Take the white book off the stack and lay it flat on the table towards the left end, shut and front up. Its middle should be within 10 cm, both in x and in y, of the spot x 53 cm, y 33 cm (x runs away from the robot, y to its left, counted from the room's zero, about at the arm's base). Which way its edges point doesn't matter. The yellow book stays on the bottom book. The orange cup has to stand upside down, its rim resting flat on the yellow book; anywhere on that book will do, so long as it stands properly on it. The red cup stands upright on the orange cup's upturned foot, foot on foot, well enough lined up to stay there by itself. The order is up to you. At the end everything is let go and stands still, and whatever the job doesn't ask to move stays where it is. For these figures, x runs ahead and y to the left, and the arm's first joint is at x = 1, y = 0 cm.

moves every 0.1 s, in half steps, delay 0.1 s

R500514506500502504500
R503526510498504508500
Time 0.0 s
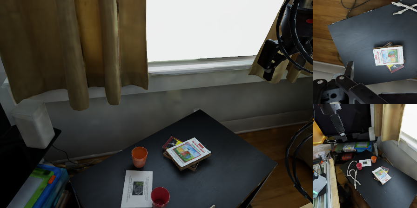C537 R582558359517598511408520467088e613481239

R503554522499506518500
R504574532499510526500
R504580534498510528500
R506586536498510528500
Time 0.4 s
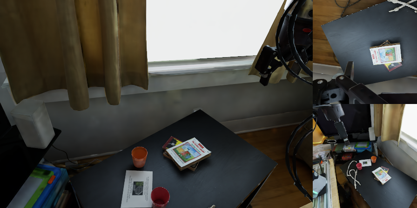C537 R582563361513599511406516469088e613480241

R506588538498508528500
R508590542498508530500
R508572534497506524500
R508574536497506522500
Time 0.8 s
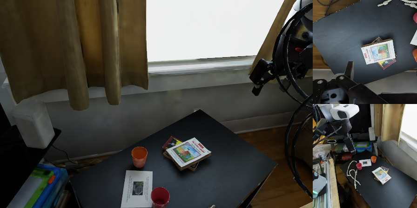C537 R583577366499600509403501475088e613475249

R508576538499506522500
R508584542499508524500
R508572534499506520500
R506574536499504520487
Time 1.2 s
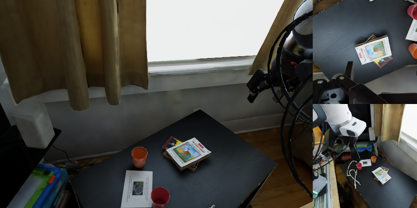C537 R585588370488599508403490479088e613471260

R504578540499504522487
R504586544499506524489
R508574538499504518500
R514576541499504514500
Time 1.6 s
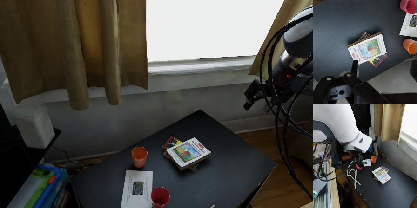C537 R585599374477597508404478482075e613468273

R513578547501506514500
R513584555501506518500
R517570551501504512500
R525576555500504508494
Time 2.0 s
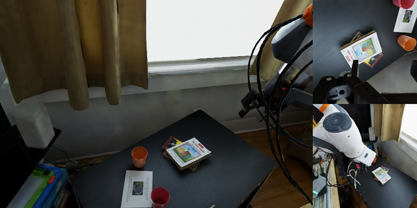C537 R585610377466594507407467486075e610468289

R525580559502504508494
R519588561501504514500
R517574551501500510500
R519580555499500512500
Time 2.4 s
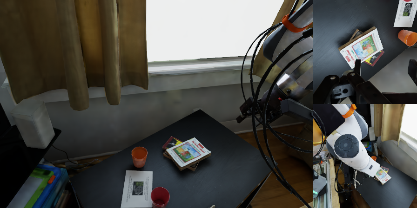C537 R586621381460591509409461490069e599470306

R517584557499502514500
R517590559501504520500
R517578551501504516500
R515584549501504516495
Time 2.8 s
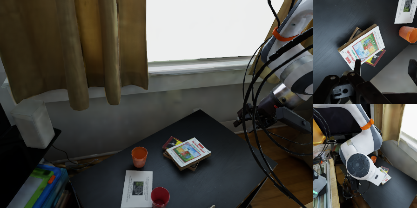C537 R588631387453588509412454493069e588478322

R509586552501504518495
R505592556501504522500
R507578550501504518500
R509584550501504520500
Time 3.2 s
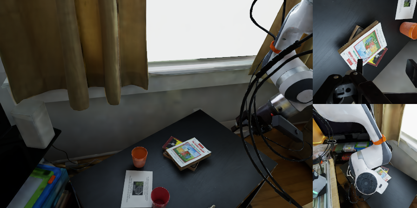C537 R590642391447584509415447496063e584488336

R507586552503506522500
R505592556503508524500
R505578548503506520500
R507582548503506520500
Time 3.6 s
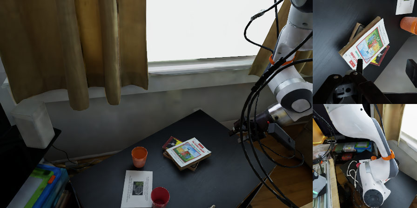C537 R591654395440579510421439500063e586500347

R503584550503506524500
R501590556503508526500
R503576548503508522500
R505582548503508524500
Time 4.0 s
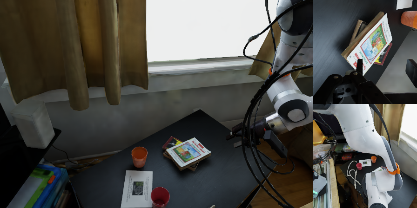C537 R591665400433573511427432503063e590513356

R501584548503508526500
R499590554506510530500
R501574548505508526500
R500580546503510528500
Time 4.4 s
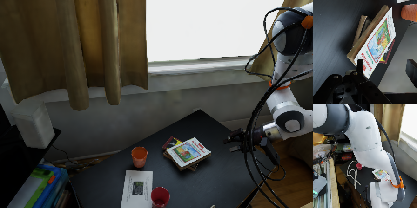C537 R591676404426566513435425506063e597527362

R498582546504510530500
R495582548504512530500
R496568544501512526500
R496562538501510522500
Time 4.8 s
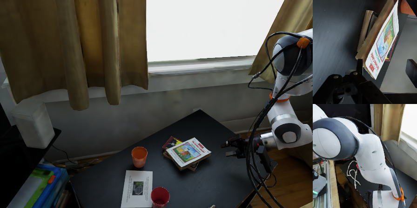C537 R591686406420558516443418508063e604540365

R494550538501508518500
R492542536501508516500
R492534534501508514500
R494528530501508514500
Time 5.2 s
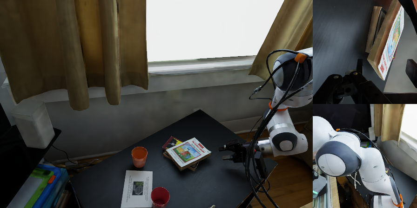C537 R591695408416552518449414509063e609552365

R498522528501506512500
R499514526501506512500
R499512526501506510500
R497510524501506510500
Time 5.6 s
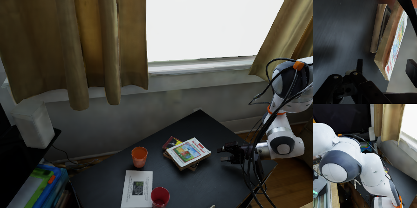C537 R590700410415549519452413510063e611558364

R497512522500506508500
R497510520500506508500
R499506518500506508500e526518493
R499500518500506506500e524512495
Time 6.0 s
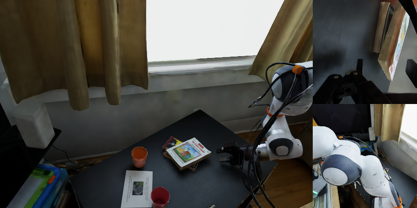C537 R589702411414548519453412511063e611561363

R503498518500504506500
R505498516
R505498514
R502500508
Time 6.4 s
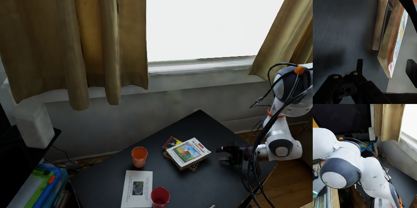C537 R589702412414546521455411511063e613562363

hold
hold
hold
hold
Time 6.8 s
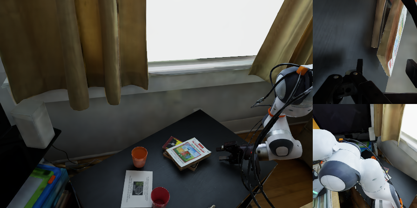C537 R590701413413545521456411511063e614562363

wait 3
R494504500
R488506503
R474512505
R464516508
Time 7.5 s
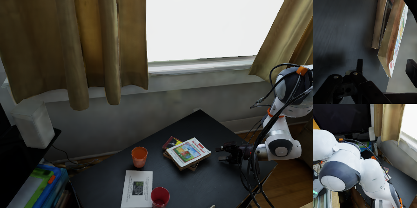C537 R589702413413545521456411511063e614563363

R454516508
R449514511
R447510513
R445506517e480498503
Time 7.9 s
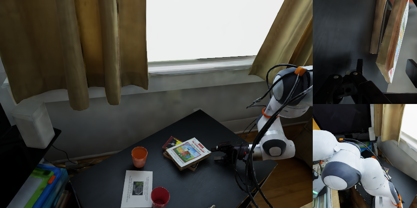C537 R583704414413545520457411511063e613564363

R449504519e482496503
R453502519
R465500512
R476500509
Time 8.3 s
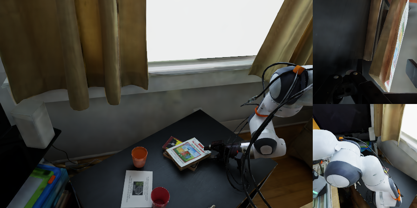C537 R575704416413545520456411511063e610564363

R486500505
R492500504
R496500502
hold
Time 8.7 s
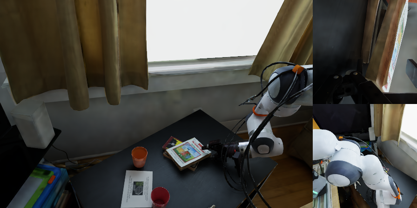C537 R573704417413545520456411511063e610564363

R498492502502504500500
R498486502
R498468502502504506500
R498452500502504508500
R498436500505504512500
R500422496505504516500
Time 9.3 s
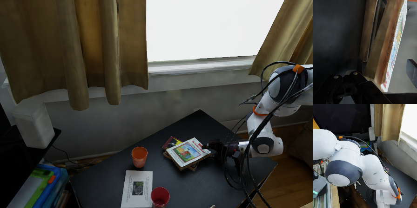C537 R573703418413544520457410510063e610563363

R500414494505504518500
R501410490505502518500
R501420488505502516500
R499430486505500514500e524448503
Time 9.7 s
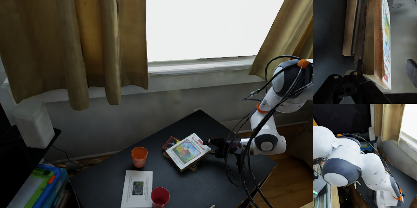C537 R573696419411539522462408510063e611560363

R499446482505500510500e520458501
R497456480504498508500
R497464480504498506460
R495468480504498506460
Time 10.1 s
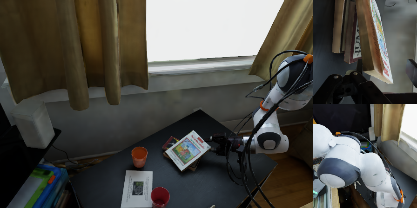C537 R573692419410537523465407511063e613557364

R495470482504498506460
R495470482504498506460
R497472484504498504460
R499480488502498504470
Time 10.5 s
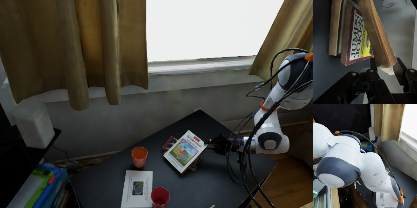C537 R573690418409535523466406509025e614555364

R500488494500500502480
R500496498500500500490
hold
R498506500
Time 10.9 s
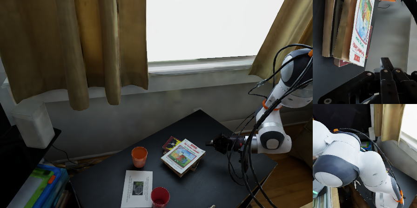C537 R573687417409534523467406508000e614553364

R500508500
R500508502
R500508502
R500508502
R500508502
R500508502
R500508502
R500508502
R500508502
R500508502
R500508502
R500506502
R502504504
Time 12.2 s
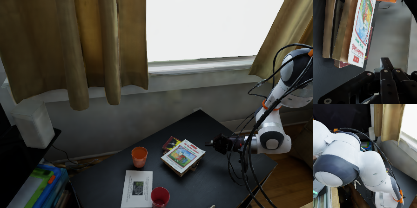C537 R573688417409534522467406509000e614553364

R502502504
R502502504
R502502504
hold
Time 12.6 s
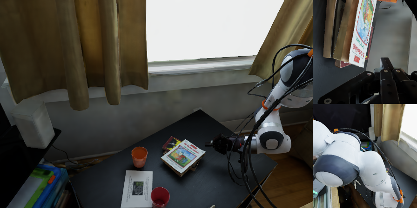C537 R573688417409535522466406508000e614553364

hold
hold
hold
hold
R503496488498504500514
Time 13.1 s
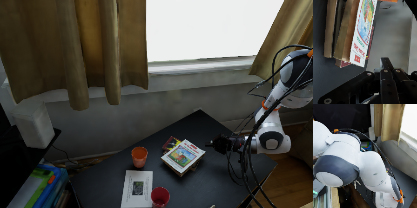C537 R573688417409535522466406508000e614553364

R503492478498506498507
R501486448498514496524
R498480422498520494515
R496472422498520494517
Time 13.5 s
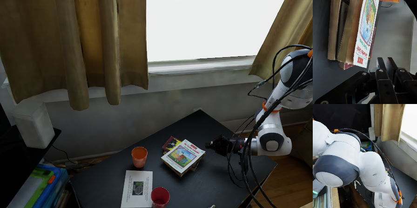C537 R573690414410536525466407510015e614553364

R485468413498522494529
R475464411498522492522
R467464408498524492520
R457480410497526490521
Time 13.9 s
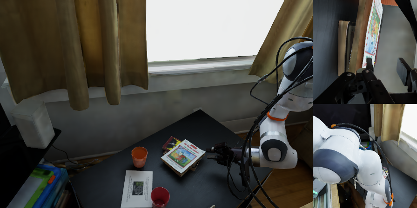C537 R572691403414539533464408515044e614548364

R453492416497526490512
R454502426498524492511
R461510444498520492500
R468516464500516494500
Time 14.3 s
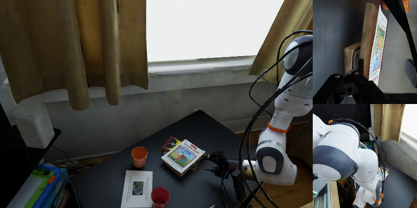C537 R566693392420543542463410521061e613546364

R477520477500512496500
R479520485500510496500
R483518489500510496500
R486514493502508498500
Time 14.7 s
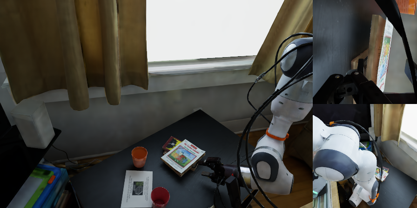C537 R562697388423545546462411524061e612548364

R486514497502506498500
R488514501
R488514505
R488516505
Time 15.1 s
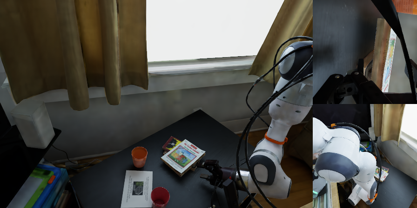C537 R561699387425545547462411525061e612551364

R488512505
R490508503
R492502502
R492500502
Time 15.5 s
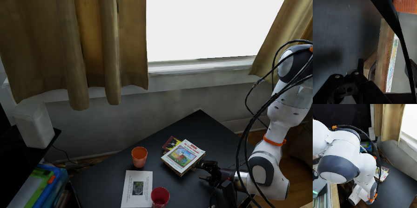C537 R560701387425545548463411525061e611553364

R492498502
R494496500
R498496500
hold
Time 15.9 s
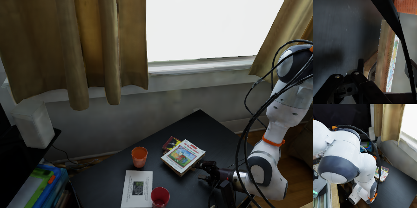C537 R559701387425545548462411525061e611553364

R504496500
R504496500
R500498498
R498498496
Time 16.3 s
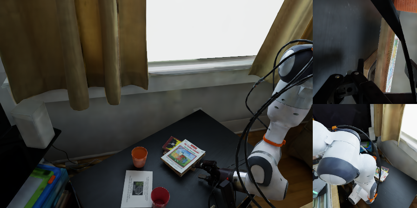C537 R560701388426545549462411525061e612553364

R498498496
R498498496
R498498496
R500498496
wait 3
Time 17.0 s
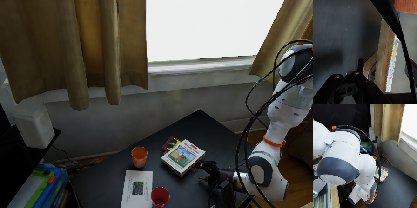C537 R560701387425545549462411525061e612553364

hold
R494500504
R490504507
R481510511
R471516518500502500500
R463520524
R457524528
R454526533
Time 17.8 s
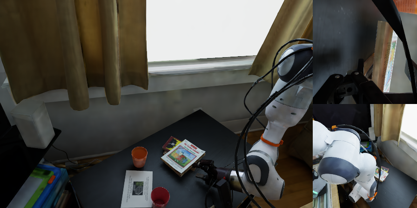C537 R557701388426545550463411525061e612553364

R454524535
R454524535
R456522534
R458522534
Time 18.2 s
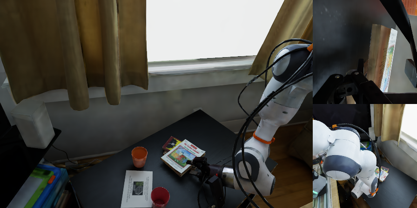C537 R550701392426545549462411525061e608554364

R462522532
R469520528
R477520521
R485518517
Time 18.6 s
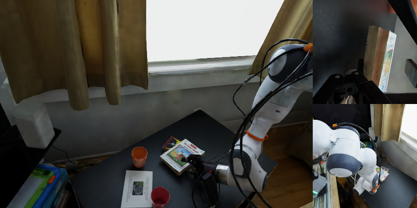C537 R544702396426545549461411524061e605554365

R493518514e480516499
R495518512
R497518510
R496510508498502504500
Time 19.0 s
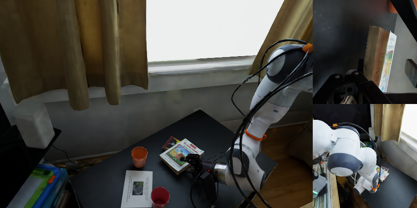C537 R543702397426545550461411524061e604554365

R498502508500502506500
R500486506505502512500
R502470506509502518500
R502464504511502521500
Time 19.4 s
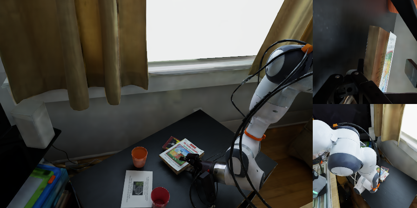C537 R543702398426544550463410524061e604555365

R504464498509500520500
R506472494507498516500
R506478494505498512500
R504482494503498510460
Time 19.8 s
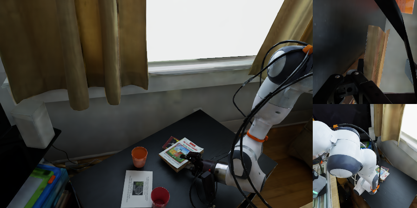C537 R543699399424539552467408521061e605555365

R502484492503498510460
R500486492503498510460
R500486492503498510460
R502490494500498508463
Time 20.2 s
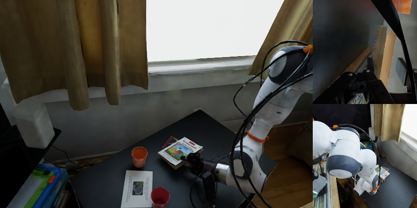C537 R543698398423537553469407520033e606555365

R504494496500500504473
R502496498500500502483
R500500498500500500489
R498500500500500500489
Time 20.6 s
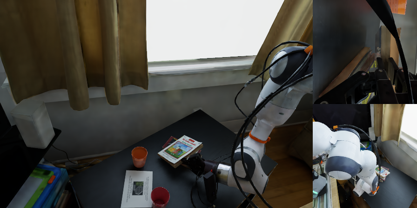C537 R543697398422534553472406519012e607555364

R498500500500500500489
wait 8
R498492500
R498484500
R496466500
R494446500
R494440502
R496440504
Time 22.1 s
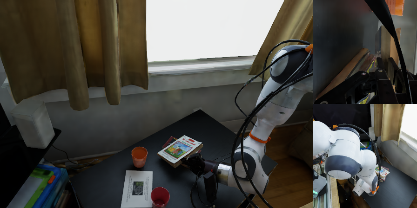C537 R543695397422534552472406520011e607554365

R500452504
R502468502
R504478502
R504484502
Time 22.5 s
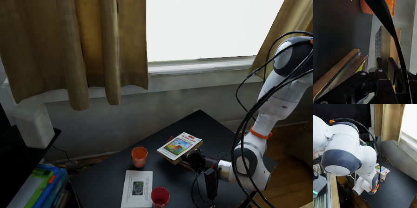C537 R542690397421534552472406519011e607549365

R504486504
R504486506
R504488508
R504490508
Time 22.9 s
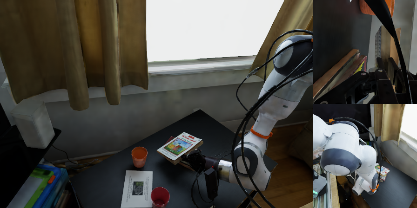C537 R542689397421534552472406519011e607548365

R502496504
hold
R500506498
R500508498
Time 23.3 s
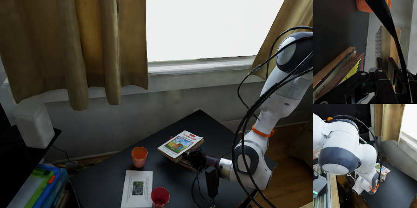C537 R542687398422533553473406519011e607546365

R500508500
R500506502
R500504502
R500504502
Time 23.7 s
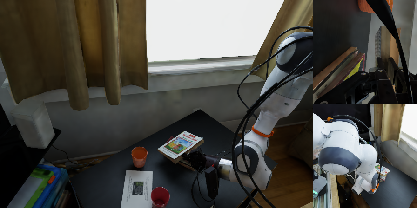C537 R543688397422535552472406520011e607546365

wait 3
R496492500500496500490
R494482498500492500490
R482458493500482500490
R471434486500472500490
R450418469498458500490
R438412455496448500490
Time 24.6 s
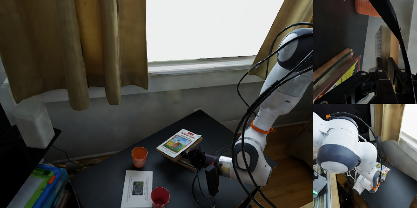C537 R541684397419534548470406516011e607543365

R423422446494444500490
R415434438494444500490
R427454444494454500490
R425470440492456500490
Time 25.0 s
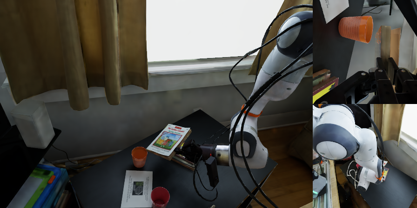C537 R530674393410534528467406507011e601534364

R425480438492458500490
R429486442492460500490
R423496446494458498490
R419502448494456498490
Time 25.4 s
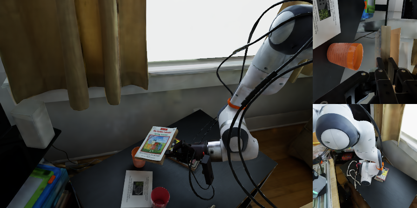C537 R520671386407534513466406502011e595532363

R419506450494458498490
R417518450494456498490
R417530448494456498490
R421538450494458498490
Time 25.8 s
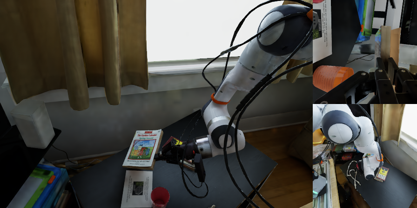C537 R507670378406534492466406494011e586532362

R423552452494458498490
R425564452492456498490
R434566457492458498490
R440578459492458498490
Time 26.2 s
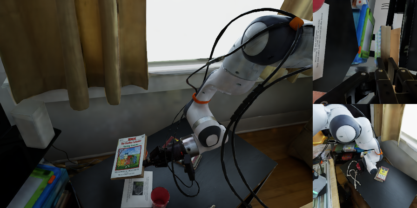C537 R496674372410535474468406487011e577538361

R446588461494456498490
R456584466494462498490
R468586470492466498490
R479582473490472501490
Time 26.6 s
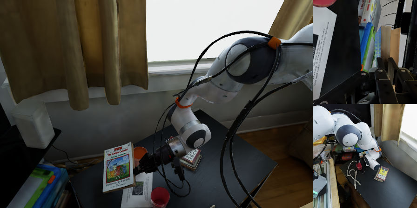C537 R487683368416536460469407481011e570549359

R487576477490474501490
R493568478490478501490
R497558480490480499490
R501548480492484498490
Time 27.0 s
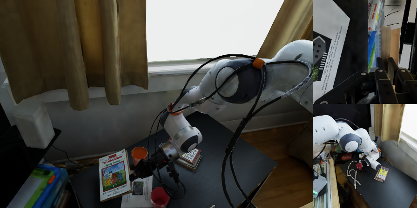C537 R484693367419536453471407479011e567560356

R503540480492486498490
R503534478490486499490
R505530478490486499490
R507526478490486499490
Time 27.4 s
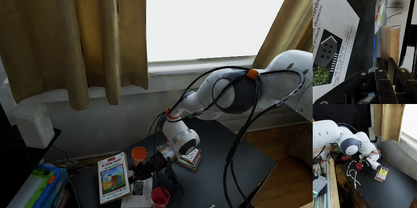C537 R483697367420536452471407478011e566566355

R509526475490486499490
R509524475490486499490
R509520475490488499490
R511516475492488496490
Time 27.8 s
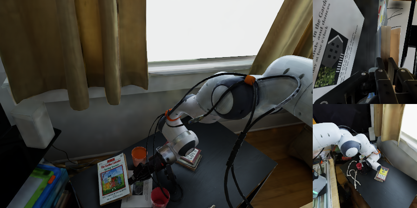C537 R483700367420535451472407478011e566570354

R511512473492488496490
R511510473492488496490
R511508473492488496490
R511508473492488496490
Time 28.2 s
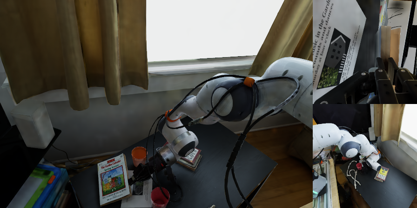C537 R483700367420535451472406478011e566571354

R509508477492490498490
R505506486494492498490
R502504494
hold
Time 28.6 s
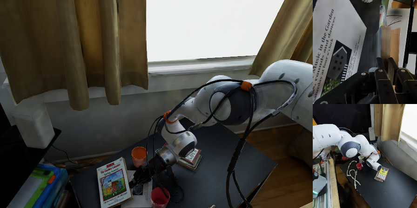C537 R484702364423535446472406480011e565573353

hold
hold
hold
hold
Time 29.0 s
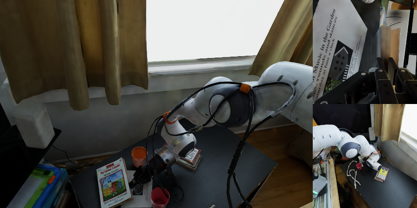C537 R484702364424535445472406480011e565574352

hold
hold
R500502498502502498514
R500508498506502494500
R506514502511502483527
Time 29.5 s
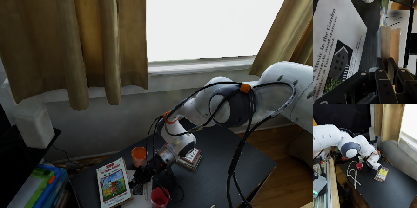C537 R484702364424535445472406480016e565573352

R512522507519502475518
R527516517520502469517
R541504524520502469507
R548484529510506471510
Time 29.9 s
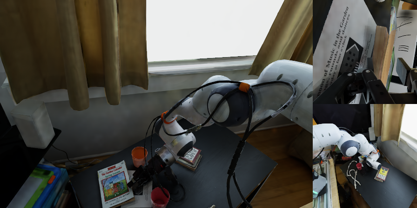C537 R485705366427544447465410475042e563571352

R552470533503512474500
R550462531493518476509
R543460526485524477505
R537458526477530475509
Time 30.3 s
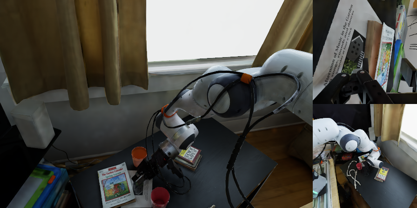C537 R490702371430551449455414476052e562564353

R534458528469536476505
R534458534465538476511
R534456538463540478506
R534458542461540478511
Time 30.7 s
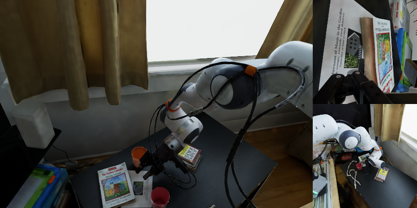C537 R495698377429551451443418496062e564559355

R535460546461542478505
R533464548461542478511
R531466550461542478506
R529470551459542478517
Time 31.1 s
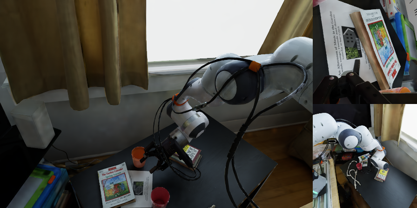C537 R499695383427550454437425519071e566557357

R527472555459542478512
R525476557459542480510
R523478561461542480500
R519484561461542480500
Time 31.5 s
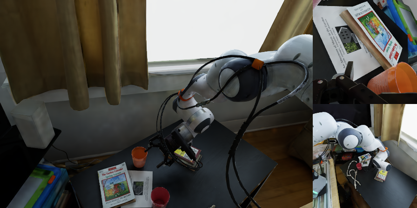C537 R504691392424550458435441548088e569556358

R517486559461540480500
R513490557461540480500
R511494551463540482500e518504507
R506498540471532488500e516506505
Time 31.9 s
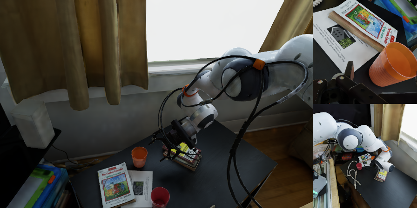C537 R507689399423550461439460568088e571556359

R504504534473530487500
R502508530473530487500
R500510528475528487500
R498512528473530485500
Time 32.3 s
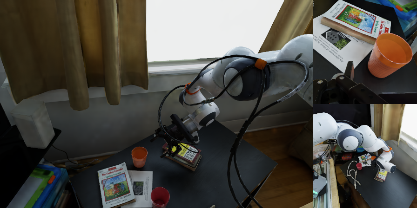C537 R508688403422551463446475580088e573556360

R496516530471534484500
R495516526479528487500
R495518524481528487500
R495522524483528487500
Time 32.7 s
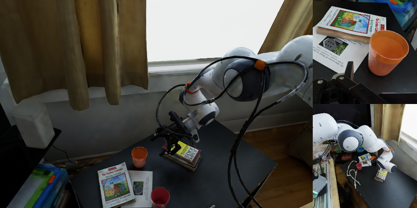C537 R508688405421550464453488588088e573557360

R495522522485526487500
R495522518489522489500
R495520516494516492500
R495518514498514494500
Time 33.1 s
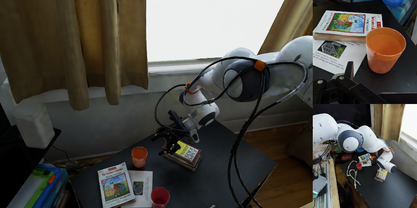C537 R508689406421551466461499592088e573557360

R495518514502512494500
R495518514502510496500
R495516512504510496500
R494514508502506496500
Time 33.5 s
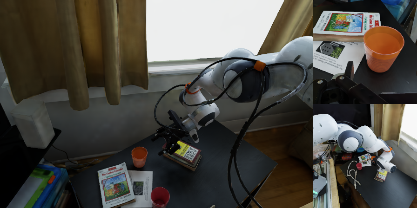C537 R508689407420551468463501593088e573558359

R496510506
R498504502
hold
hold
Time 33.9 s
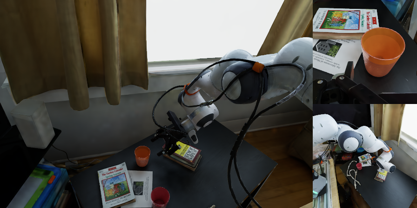C537 R507691408421553470465501594088e572558359

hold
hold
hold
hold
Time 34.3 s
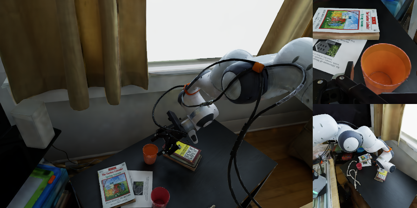C537 R507691408421553470465500594088e572558359

R500500502
R498500502
R492508502
R486516503
R484530499
R482540497
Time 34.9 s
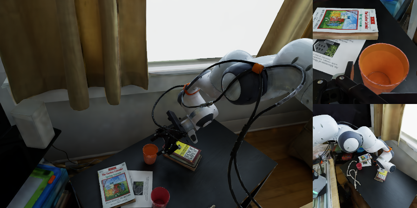C537 R506692409421553470465500594088e572559359

R482544495
R484542495
R486536499
R486528501
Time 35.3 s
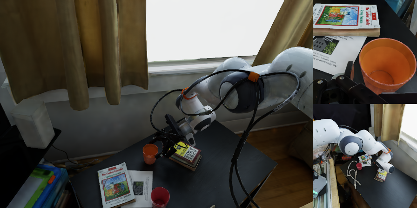C537 R505696408421553470465501594088e572564358

R488524503
R488520503
R488520501
R490520501
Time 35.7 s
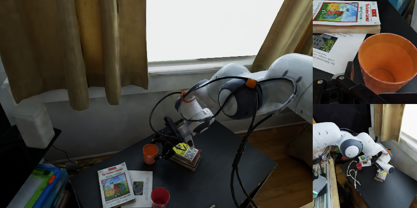C537 R504700408421553470465501594088e572569357

R490516501
R492512500
R494508500
R494504500
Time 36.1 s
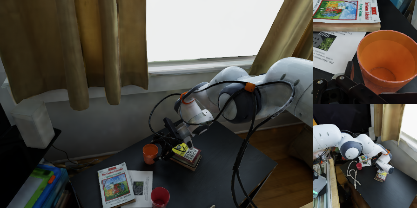C537 R504702408420553470465501594088e572571356

R494502498
R496502498
R498502498
hold
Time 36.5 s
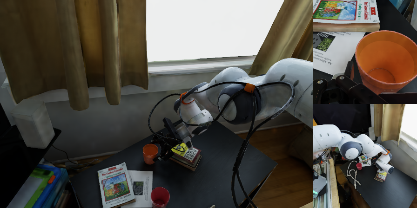C537 R503702408420553470465500594088e572572356

hold
hold
hold
R502500498500500500460
R502500498500500500460
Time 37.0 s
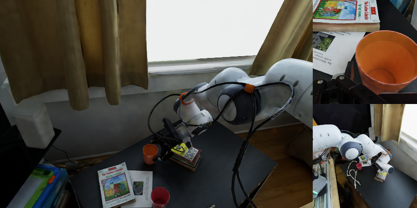C537 R503702408420553470465500594087e572572356

R502500498500500500460
R502500498500500500460
R502500498500500500460
R502500498500500500460
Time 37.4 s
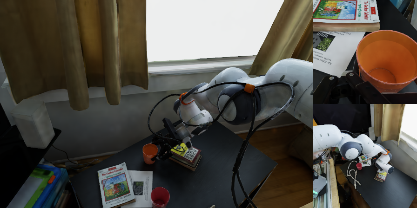C537 R503702408420553470465500594071e572572356

R502500498500500500460
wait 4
R504494500502500496490
R506490500504500492490
R512476501507500482490
R520464503510500471490
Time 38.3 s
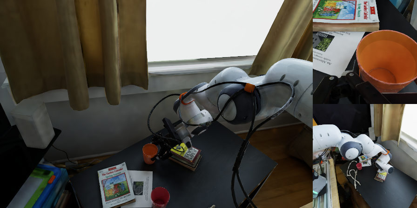C537 R503702408421554471466500594071e571571356

R532454504514498459490
R542442502515496451490
R556438503515496445490
R566436502517498443490
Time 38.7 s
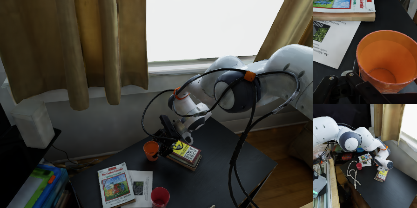C537 R506700411431569477467499594071e565560356

R578440504517498443490
R586444505515500443490
R595452509515500445490
R597458513515502445490
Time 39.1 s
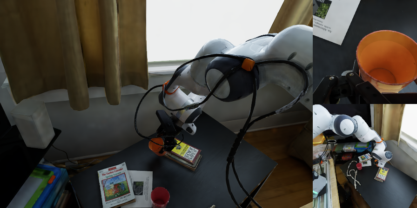C537 R514695414453587484465499594071e555547351

R595464515517502445490
R593470517517502447490e445464451
R587476517519502447490e443482449
R583480520519502447490
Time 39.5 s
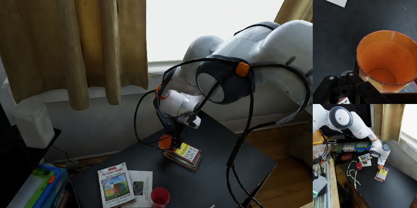C537 R526693417476597491465500594071e548543346

R579486520519502447490
R575494524519502445490
R565506525521502445490
R560516527523500445490
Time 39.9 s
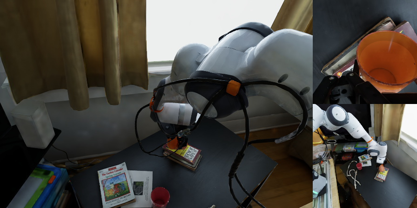C537 R538692419505600500465501594071e540545337

R546524528523500447490
R534528530523498449490
R518530531518498461490
R507528528512498471490e499574478
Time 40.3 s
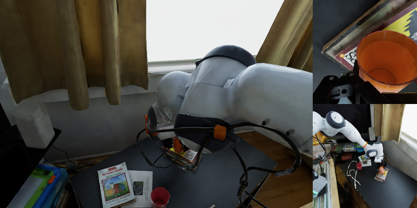C537 R546696419527596509466501594071e533554328

R501516526507500482490e508542500
R499506526503502490490
R493496526
R493494524
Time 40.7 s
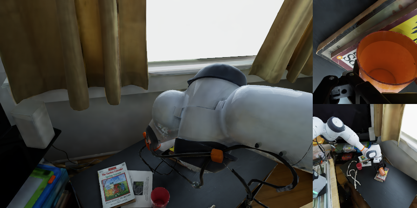C537 R548701420539591515465500593071e532563324

R493494520
R493494516
R493494514e509498514
R495494512e507498512
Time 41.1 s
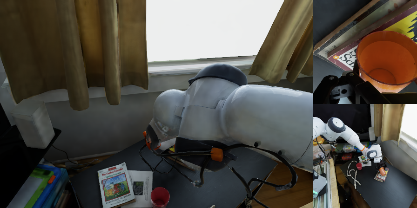C537 R547701421539591515465499594071e532563325

R496494508
R498496502498500500517
R500496500498500500517
R500498498498500500517
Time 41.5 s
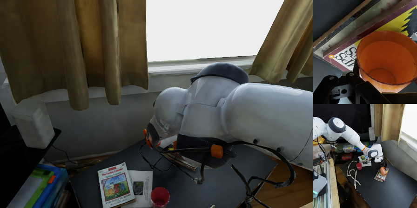C537 R547700423539591514466500594074e533564327

R500498496498500500511
hold
hold
hold
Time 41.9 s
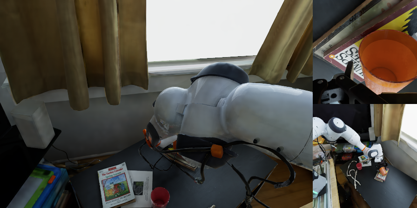C537 R547700423540591514466500594088e533564327

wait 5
R500498498498500504500
R500498498497500510500
R498496498491500523500
R496496496488498537500
R494494496485500549500e557416587
R496492496483500555500e575408600
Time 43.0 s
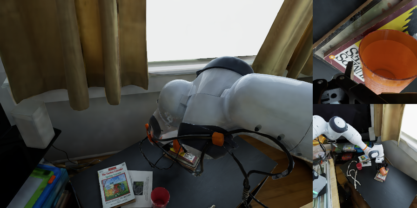C537 R547701423532594510465502594088e537560332

R496488496483502557500
R494486494485502557500
R494488492485502557500
R495492486485502555500
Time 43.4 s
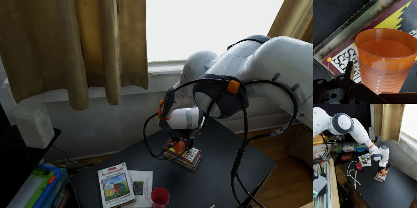C537 R547700425506600499465503594088e550550347

R497498484485502553500
R499504478483502553500
R499506476481502553500
R495508480481502553500
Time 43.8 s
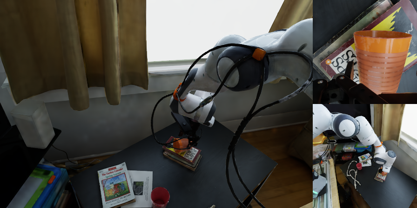C537 R548698425479597491465501593088e566545357

R493512486481502553500
R491516488483504553500
R489524491483504553500
R489534491483506553500
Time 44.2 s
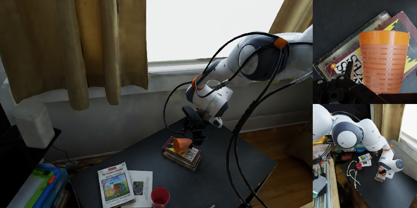C537 R548695424455587481463501593088e582546363

R487540491481506551500
R486544493483506549500
R484546493486506539500
R484546495490506531500
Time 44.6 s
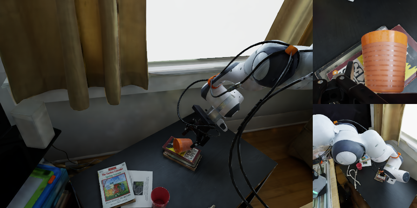C537 R549694424435571474463501593088e594554364

R482546493493506518500
R479542491495504510500
R479538489496504504500
R479536487
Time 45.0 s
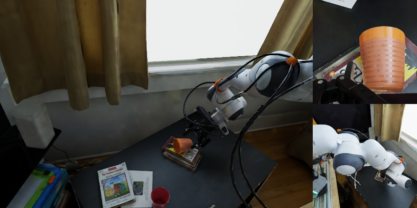C537 R549696425428564473464499593088e599562364

R483534485
R485536483
R489534483
R491526488
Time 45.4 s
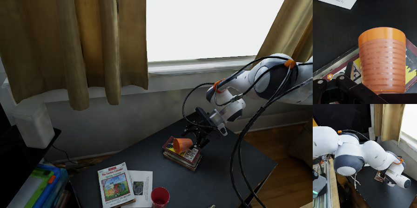C537 R548697424427563473464499593088e598564363

R496514496
R502502504
R504496508
R506496506
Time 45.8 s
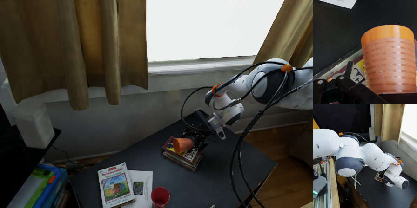C537 R546700422426562473465500594088e598567363

R506496502
R504498496
R502498496
R500496496
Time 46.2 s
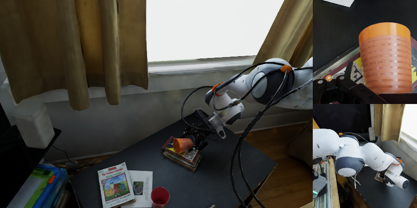C537 R547700423427563473466500594088e598567363

R500496496
R500496496
R502496498
R502496498
R502496496500500500460
R502496496500500500460
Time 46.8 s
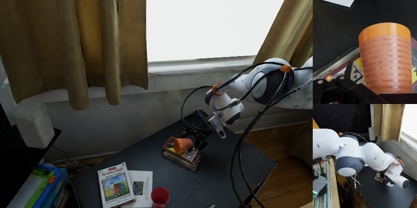C537 R547700423427563473466500594086e597567363

R500498496500500500460
R500498496500500500460
R500500498500500500460
R500502500500500500460
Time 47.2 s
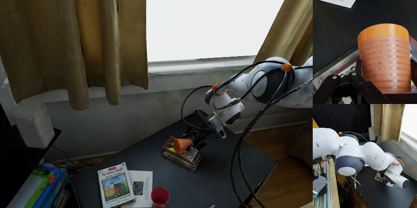C537 R547700423427563473466501594066e597566363

R500502502500500500460
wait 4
R500494502502500498490
R502488502504500494490
R502472502507500484490
R500456500511500473490
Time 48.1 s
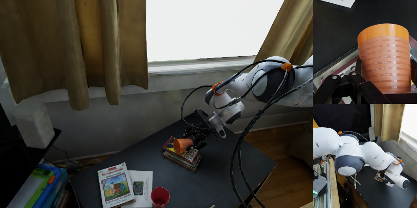C537 R547699423428564474466501594066e597564363

R500444494514498463490
R499434488516498455490
R501432482515498451490
R505434478515498447490
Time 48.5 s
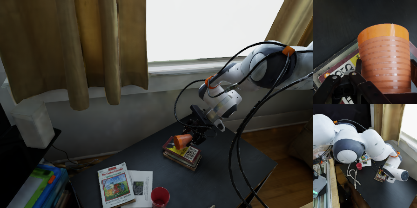C537 R547694426440577479466499594066e590551364

R507440476515500447490
R511448475515500445490
R511456475517500445490
R513464477517498445490
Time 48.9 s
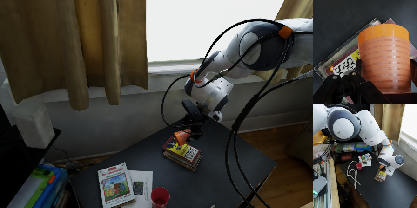C537 R547686426461591487467499594066e576536360

R511472481517496445490
R509476483517496445490
R509484487517496445490
R508490492517496445490
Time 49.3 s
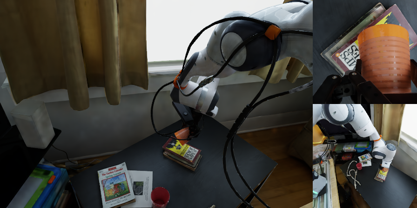C537 R548682424487599496467500594066e560530351

R506500494519496445490
R506510500519496445490
R506526502521494445490
R508536504521494443490
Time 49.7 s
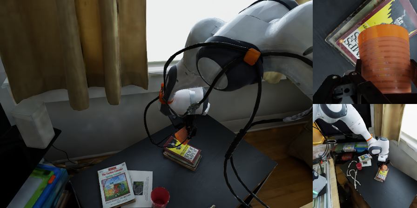C537 R548679423513599504468500595066e544532339

R508546504519492443490
R506552508517492441490
R503560512517492441490
R501566516517494441490
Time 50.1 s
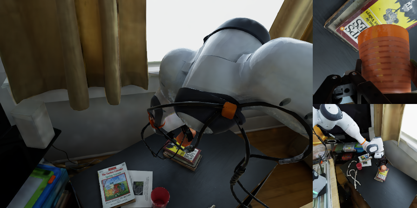C537 R550681422538591513469499595066e532543326

R501570518515492447490e494644470
R501570518514492453490e511626489
R501564516510492461490
R501550516504494472490
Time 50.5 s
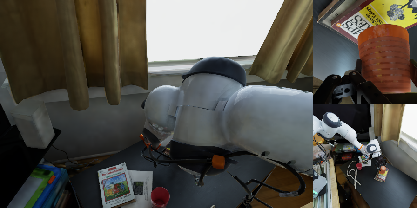C537 R550687422558579521468498595066e528559319

R499542514503494478490
R496538508501494482490e525542527
R496540504499494484490e526534531
R496542500497496488490
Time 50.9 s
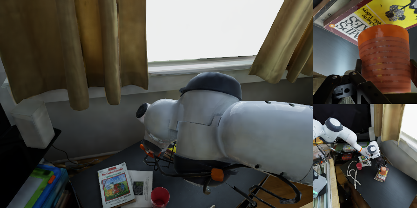C537 R551690424565572525467497594066e530566319

R494542498494498492490
R494542496494498494490
R492538494494496496490e522516533
R494536492494496496490e520512529
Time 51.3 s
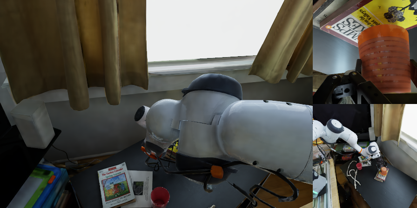C537 R551691425567569526467497594066e531568321

R493534490492498496490
R491528490492498498490
R489524491492498498490
R489524489492498498490
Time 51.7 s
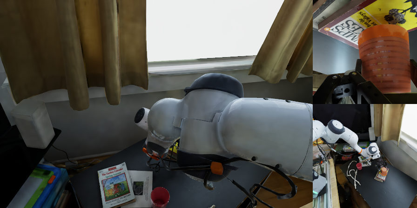C537 R551693425568569526467497594066e532568323

R491520488494498500490
R494514494
R498506498
hold
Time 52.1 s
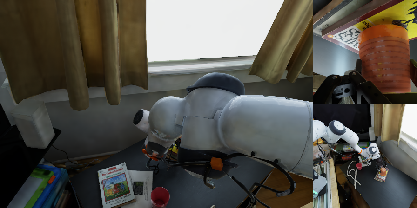C537 R550696424567570525466500594066e533569325

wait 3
R502502498
hold
R502504498
R502506498e507494514
R500506498e509492518
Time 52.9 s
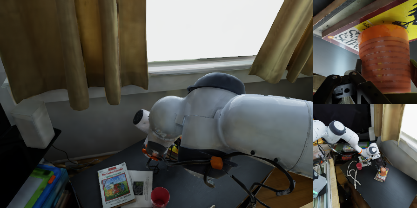C537 R550696424567570525466500594066e534569325

R500506498
R496502500
R494498500
R494498498498502502522
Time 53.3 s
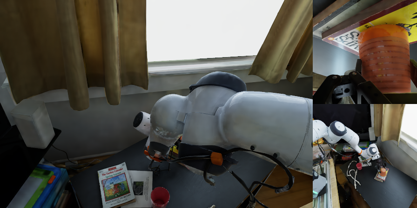C537 R550697424568568526465500594066e535569326

R494498498498502502522
R496496498498502502522
R498496498498502500515
R502498498500502500506
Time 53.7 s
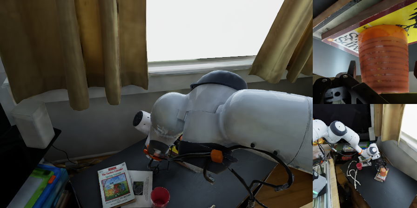C537 R549697424568569525465500594082e535568327

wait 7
R494492498
R488484495
R465464484
R445444475e477444485
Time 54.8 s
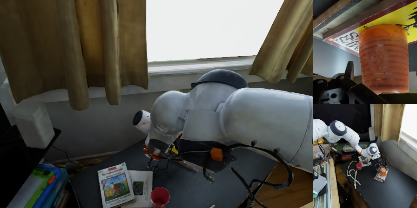C537 R549697424568570524466500594088e535568327

R432434456500502500500e471430480
R429432440498506502500
R436440433496508502500
R446452423496508502500
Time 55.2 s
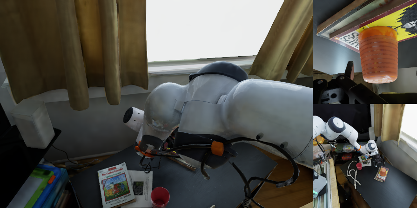C537 R540690420568569525466499594088e532562326

R453464414498508502500
R459474408498510502500
R474482425498508502500
R474484423498510504500
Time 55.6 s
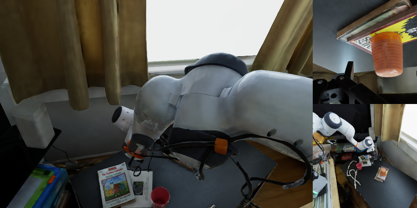C537 R531685411567570522469500595088e529555321

R472486419498510504500
R467486408496512504500
R474488421496510504500
R471488415496510504500
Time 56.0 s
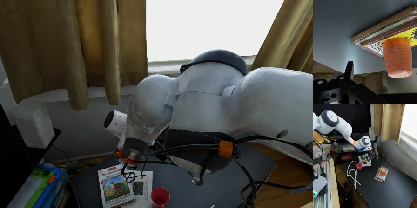C537 R525684399568571520472499596088e526551315

R471490413496512506500
R467492404496512506500
R476492421498512506500
R474492417498512504500
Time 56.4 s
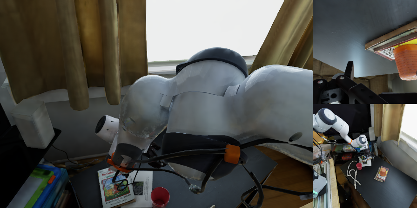C537 R519683389567572518474500597088e524548311

R473492413498512504500
R471494405496512506500
R478496421496512504500
R478496419496512504500
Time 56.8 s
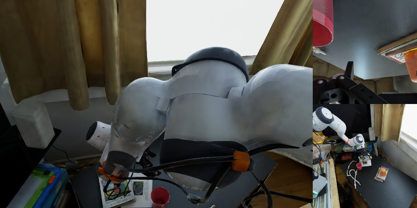C537 R514683378567573516477499597088e522546306

R477498415498514506500
R475500409498514506500
R482500423498512504500
R486500427498512504500
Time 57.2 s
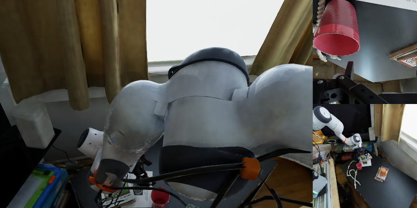C537 R509683368566574514481499598088e521545302

R490504434496512504500
R493504440496514506500
R495504448496514504500
R498502456498512504500
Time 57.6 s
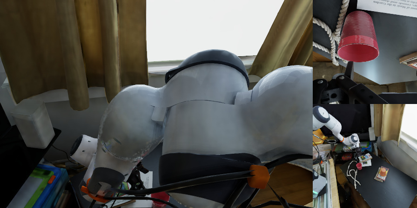C537 R506685358566575511484500599088e521544299

R500502462498510504500
R502500470498508504500
R504500472498510504500e497496472
R504502472498510504500e494498470
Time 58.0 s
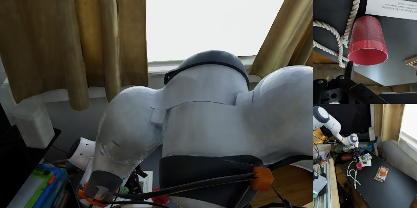C537 R505685354565575509486500599088e521544298

R505502474498508504500
R505502478500506502500
R505502486
R506502492
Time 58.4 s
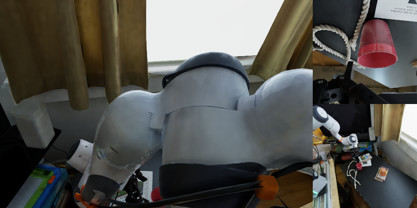C537 R504686350565576507489501599088e520544296

R508500498
R508500500
R508500502
R508500502
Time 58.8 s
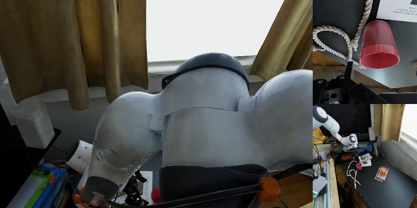C537 R504686350564576506489501599088e520544295

R506500502
R504502502
hold
hold
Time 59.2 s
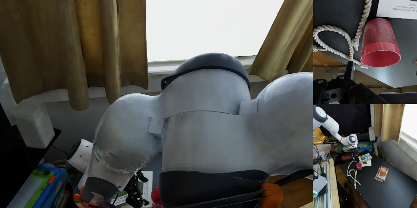C537 R505686349565576506492500600088e520543294

R500504502
R500504504
R498504504
R498504502
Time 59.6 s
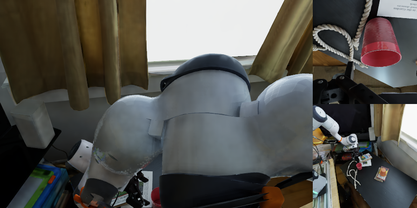C537 R505686349565576506491500600088e520544293

R496504502
R496502500
R496502500
R500512502
R504522504
R518542505
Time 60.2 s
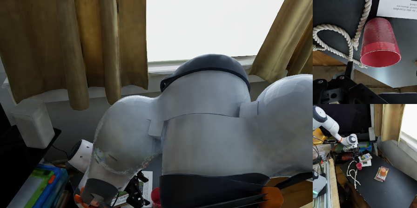C537 R505686350565576506491500600088e520544293

R528558506
R524550505
R526550505
R524544501e500532502
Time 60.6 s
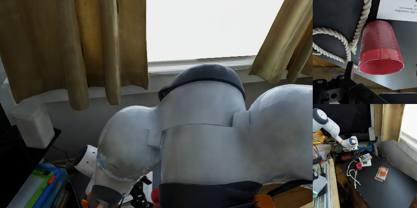C537 R510692351565576507490499600088e520548293

R520540501e500528500
R514530501
R512524503
R510520503
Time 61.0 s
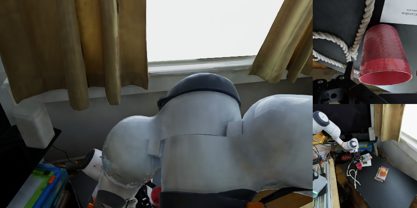C537 R513697350565576506491500600088e520551294

R508518502
R508518502
R510518501
R510518501
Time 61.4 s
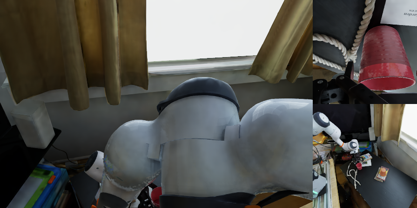C537 R515700351565576506491500600088e520553294

R510518501
R506514500
R502510500
R500506500
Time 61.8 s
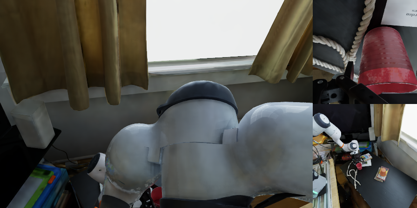C537 R517702351565576506491500600088e520555294

R498504498
R496504498
R496504498
R498502498
R498502498
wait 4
R498502498
hold
hold
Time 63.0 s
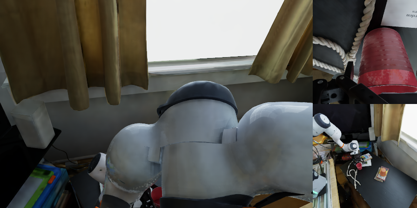C537 R517702351564576506491500600088e520555294

hold
hold
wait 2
R500500500500500500460
R500500500500500500460
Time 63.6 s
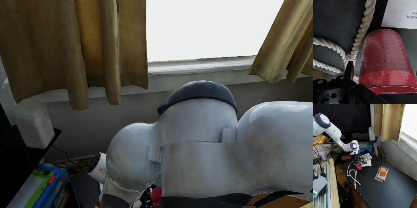C537 R517703351564577506491500600086e520555294

R500500500500500500460
R500500500500500500460
R500500500500500500460
R500500500500500500460
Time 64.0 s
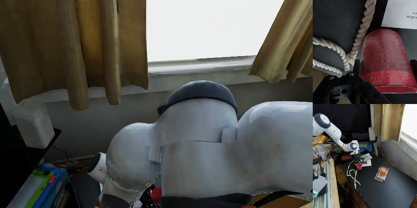C537 R516703351564577506491500600071e520555294

R500500500500500500460
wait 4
R502486504
R504472508
R511436525500496500490
R520404539500492500490
R535378564500490498490
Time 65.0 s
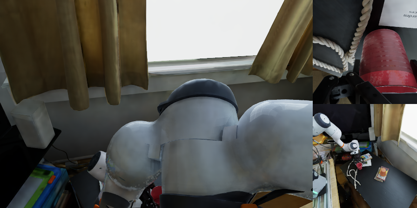C537 R516701353564577506490501600071e520553295

R548362580500488498490
R559366591502488498490
R565376599500488498490
R565400591500490498490
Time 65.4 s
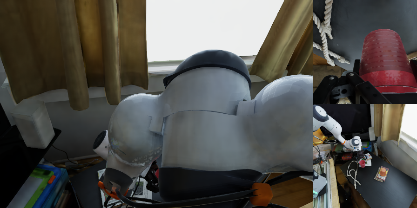C537 R520686366563577509485500599071e520543297

R561418583500490498490
R556432575500492500490
R539448548500492500490
R537452548500492498490
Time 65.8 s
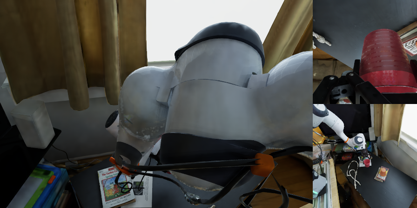C537 R528676380563577511482501598071e522536301

R535450554502492498490
R540448568502492498490
R533454552502494500490
R535456558500494500490
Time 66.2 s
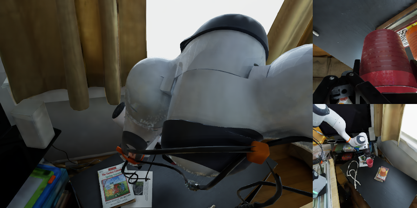C537 R532672389563577513479501598071e523535305

R537456562500492500490
R540452574500492498490
R531458556502492498490
R529462561502492500490
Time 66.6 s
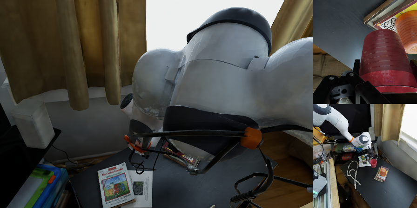C537 R538668399563577514477501597071e525534309

R528464567502492500490
R530464576500490500490
R523466563500492498490
R521472563500492498490
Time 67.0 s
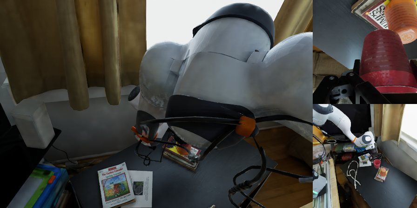C537 R543666408562577516474501597071e526533314

R517478557502490498490
R515482553502490498490
R515484549502490498490
R512486545504490496490
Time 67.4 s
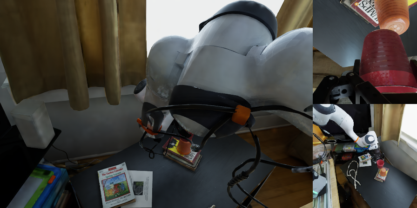C537 R546664415561578517472501596071e529533318

R510488542504490496490
R508490536504492496490
R508492534504492496490
R508494532504492496490
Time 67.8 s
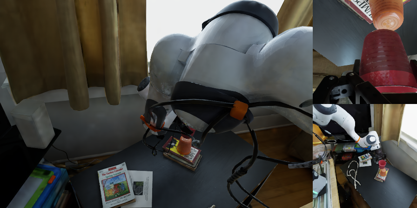C537 R548664419560578518470501595071e530534321

R508494534504490496490
R508494532504490496490
R505492526504492494490
R501490520504494494490
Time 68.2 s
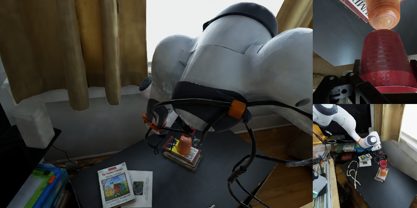C537 R549665422559578519468501595071e530535322

R499490518504494496490
R499488516504494496490
R501488514504496496490
R501490512504496496490
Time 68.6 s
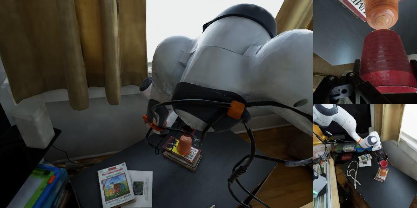C537 R549665423560578520467501594071e530535322

R500492508
R498496502
hold
hold
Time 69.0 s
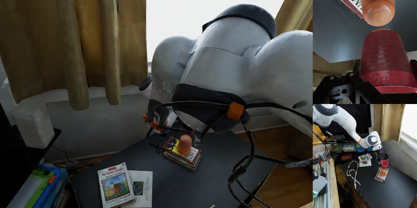C537 R549663424560577522465501594071e530536322

hold
hold
hold
hold
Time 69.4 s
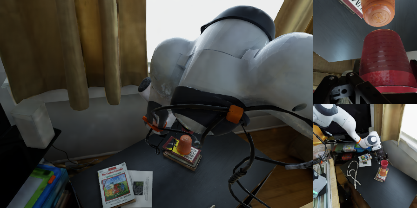C537 R549663424561576523465500594071e530536322

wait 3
R502508498
R502516498
R504530498
R502540500
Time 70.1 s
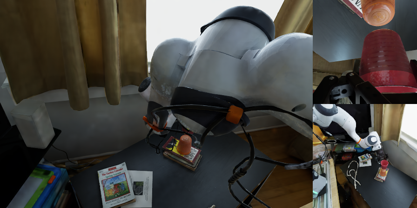C537 R550664424561576523465500594071e530537322

R500544500
R496542502
R492538502
R492534502
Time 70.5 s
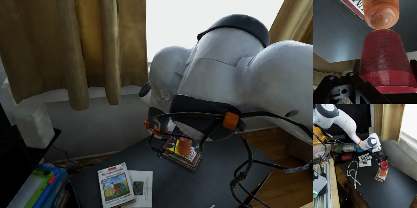C537 R551668424562575523465500594071e529540322

R490532503496502504490
R490532503496502506490
R490528503496502506490
R492526500498502506490
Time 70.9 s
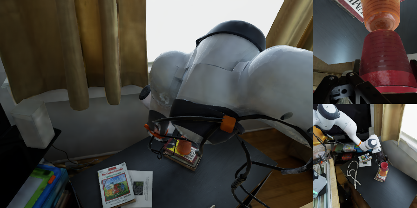C537 R551671424562575523465500594071e530542323

R490524501498502504490
R490522499
R490520499496502504490
R490516499496502506490
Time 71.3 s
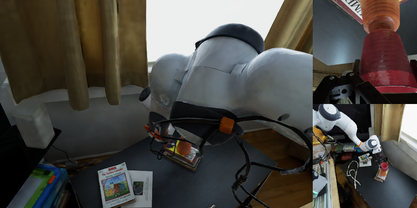C537 R551672424562575524464500593071e530543323

R492514496496502506490
R492512496496504506490
R492512496496502506490
R492510496496502504490
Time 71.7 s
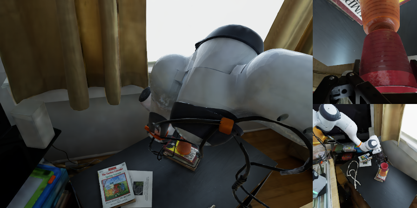C537 R551673424562575523465500594071e530544324

R494508498
R496504498
hold
hold
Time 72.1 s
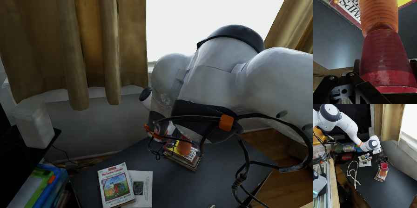C537 R550674424561576522466500594071e531544325

hold
hold
hold
hold
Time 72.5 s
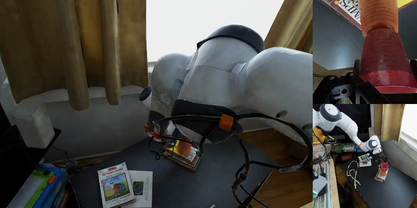C537 R550674424560577522465500594071e531544325

hold
hold
hold
hold
R502498498500502500518
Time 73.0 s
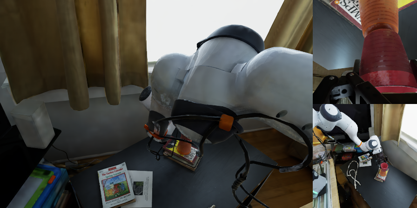C537 R550674424560577522465501594071e531544325

R502498498500502500518
R500498498500502500518
R500498500500500500512
hold
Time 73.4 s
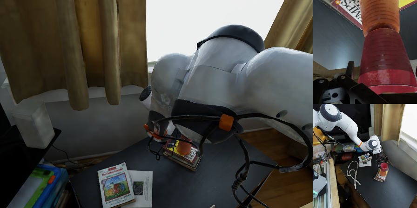C537 R550674424561577522466501594086e531544325

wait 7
R494490498
R488482497
R471460490
R459440482
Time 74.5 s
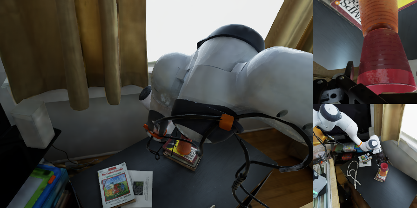C537 R549674424560577522465501594088e531544325

R449412475
R446390471
R454378468
R464372466
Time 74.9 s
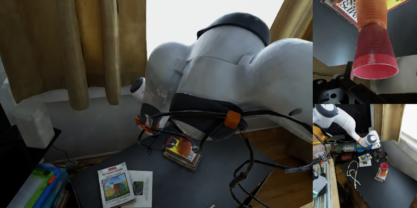C537 R541665423560577522465500594088e529538321

R480396469
R493420474
R507452480
R517476487
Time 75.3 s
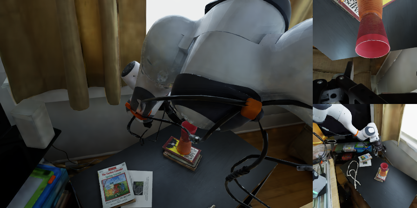C537 R533648420559578521466500594088e529527315

R520490491502498494500
R520494493502498494500
R516492495502498494500
R512492495504498496500
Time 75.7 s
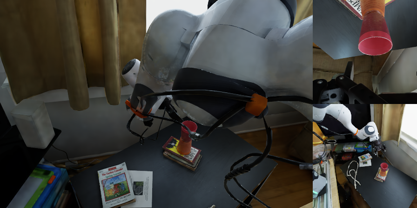C537 R534647419559578520466501594088e529525315

R510492495
R504494496
R500496500
hold
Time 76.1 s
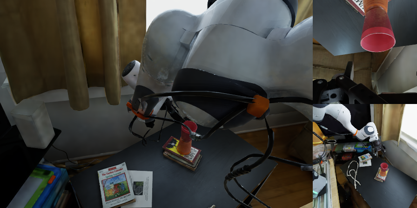C537 R536646419561576521465502594088e529525314

R498500504
R498502504
R498502504
R498502504
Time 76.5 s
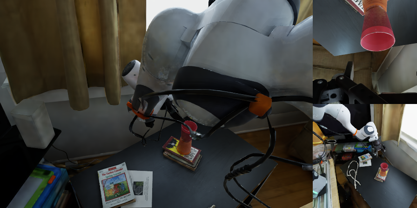C537 R536646419561576522466500594088e529524314

hold
hold
hold
hold
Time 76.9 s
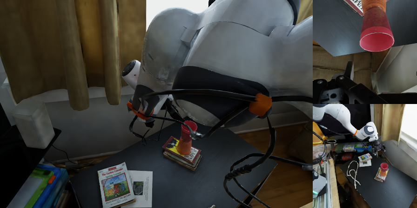C537 R536646419560577522466500594088e529524314

hold
hold
hold
hold
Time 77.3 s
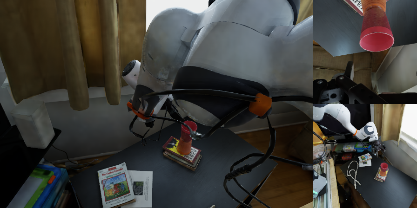C537 R536646419560577522466500594088e529524314

hold
hold
hold
hold
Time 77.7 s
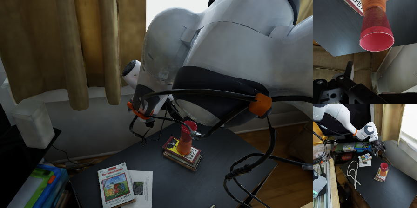C537 R536646419560577522466500594088e529524314

hold
hold
hold
hold
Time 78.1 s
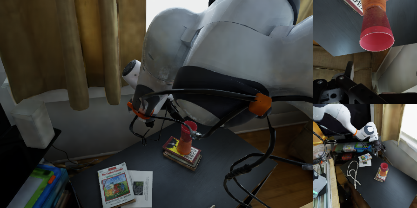C537 R536646419560577522466500594088e529524314

done
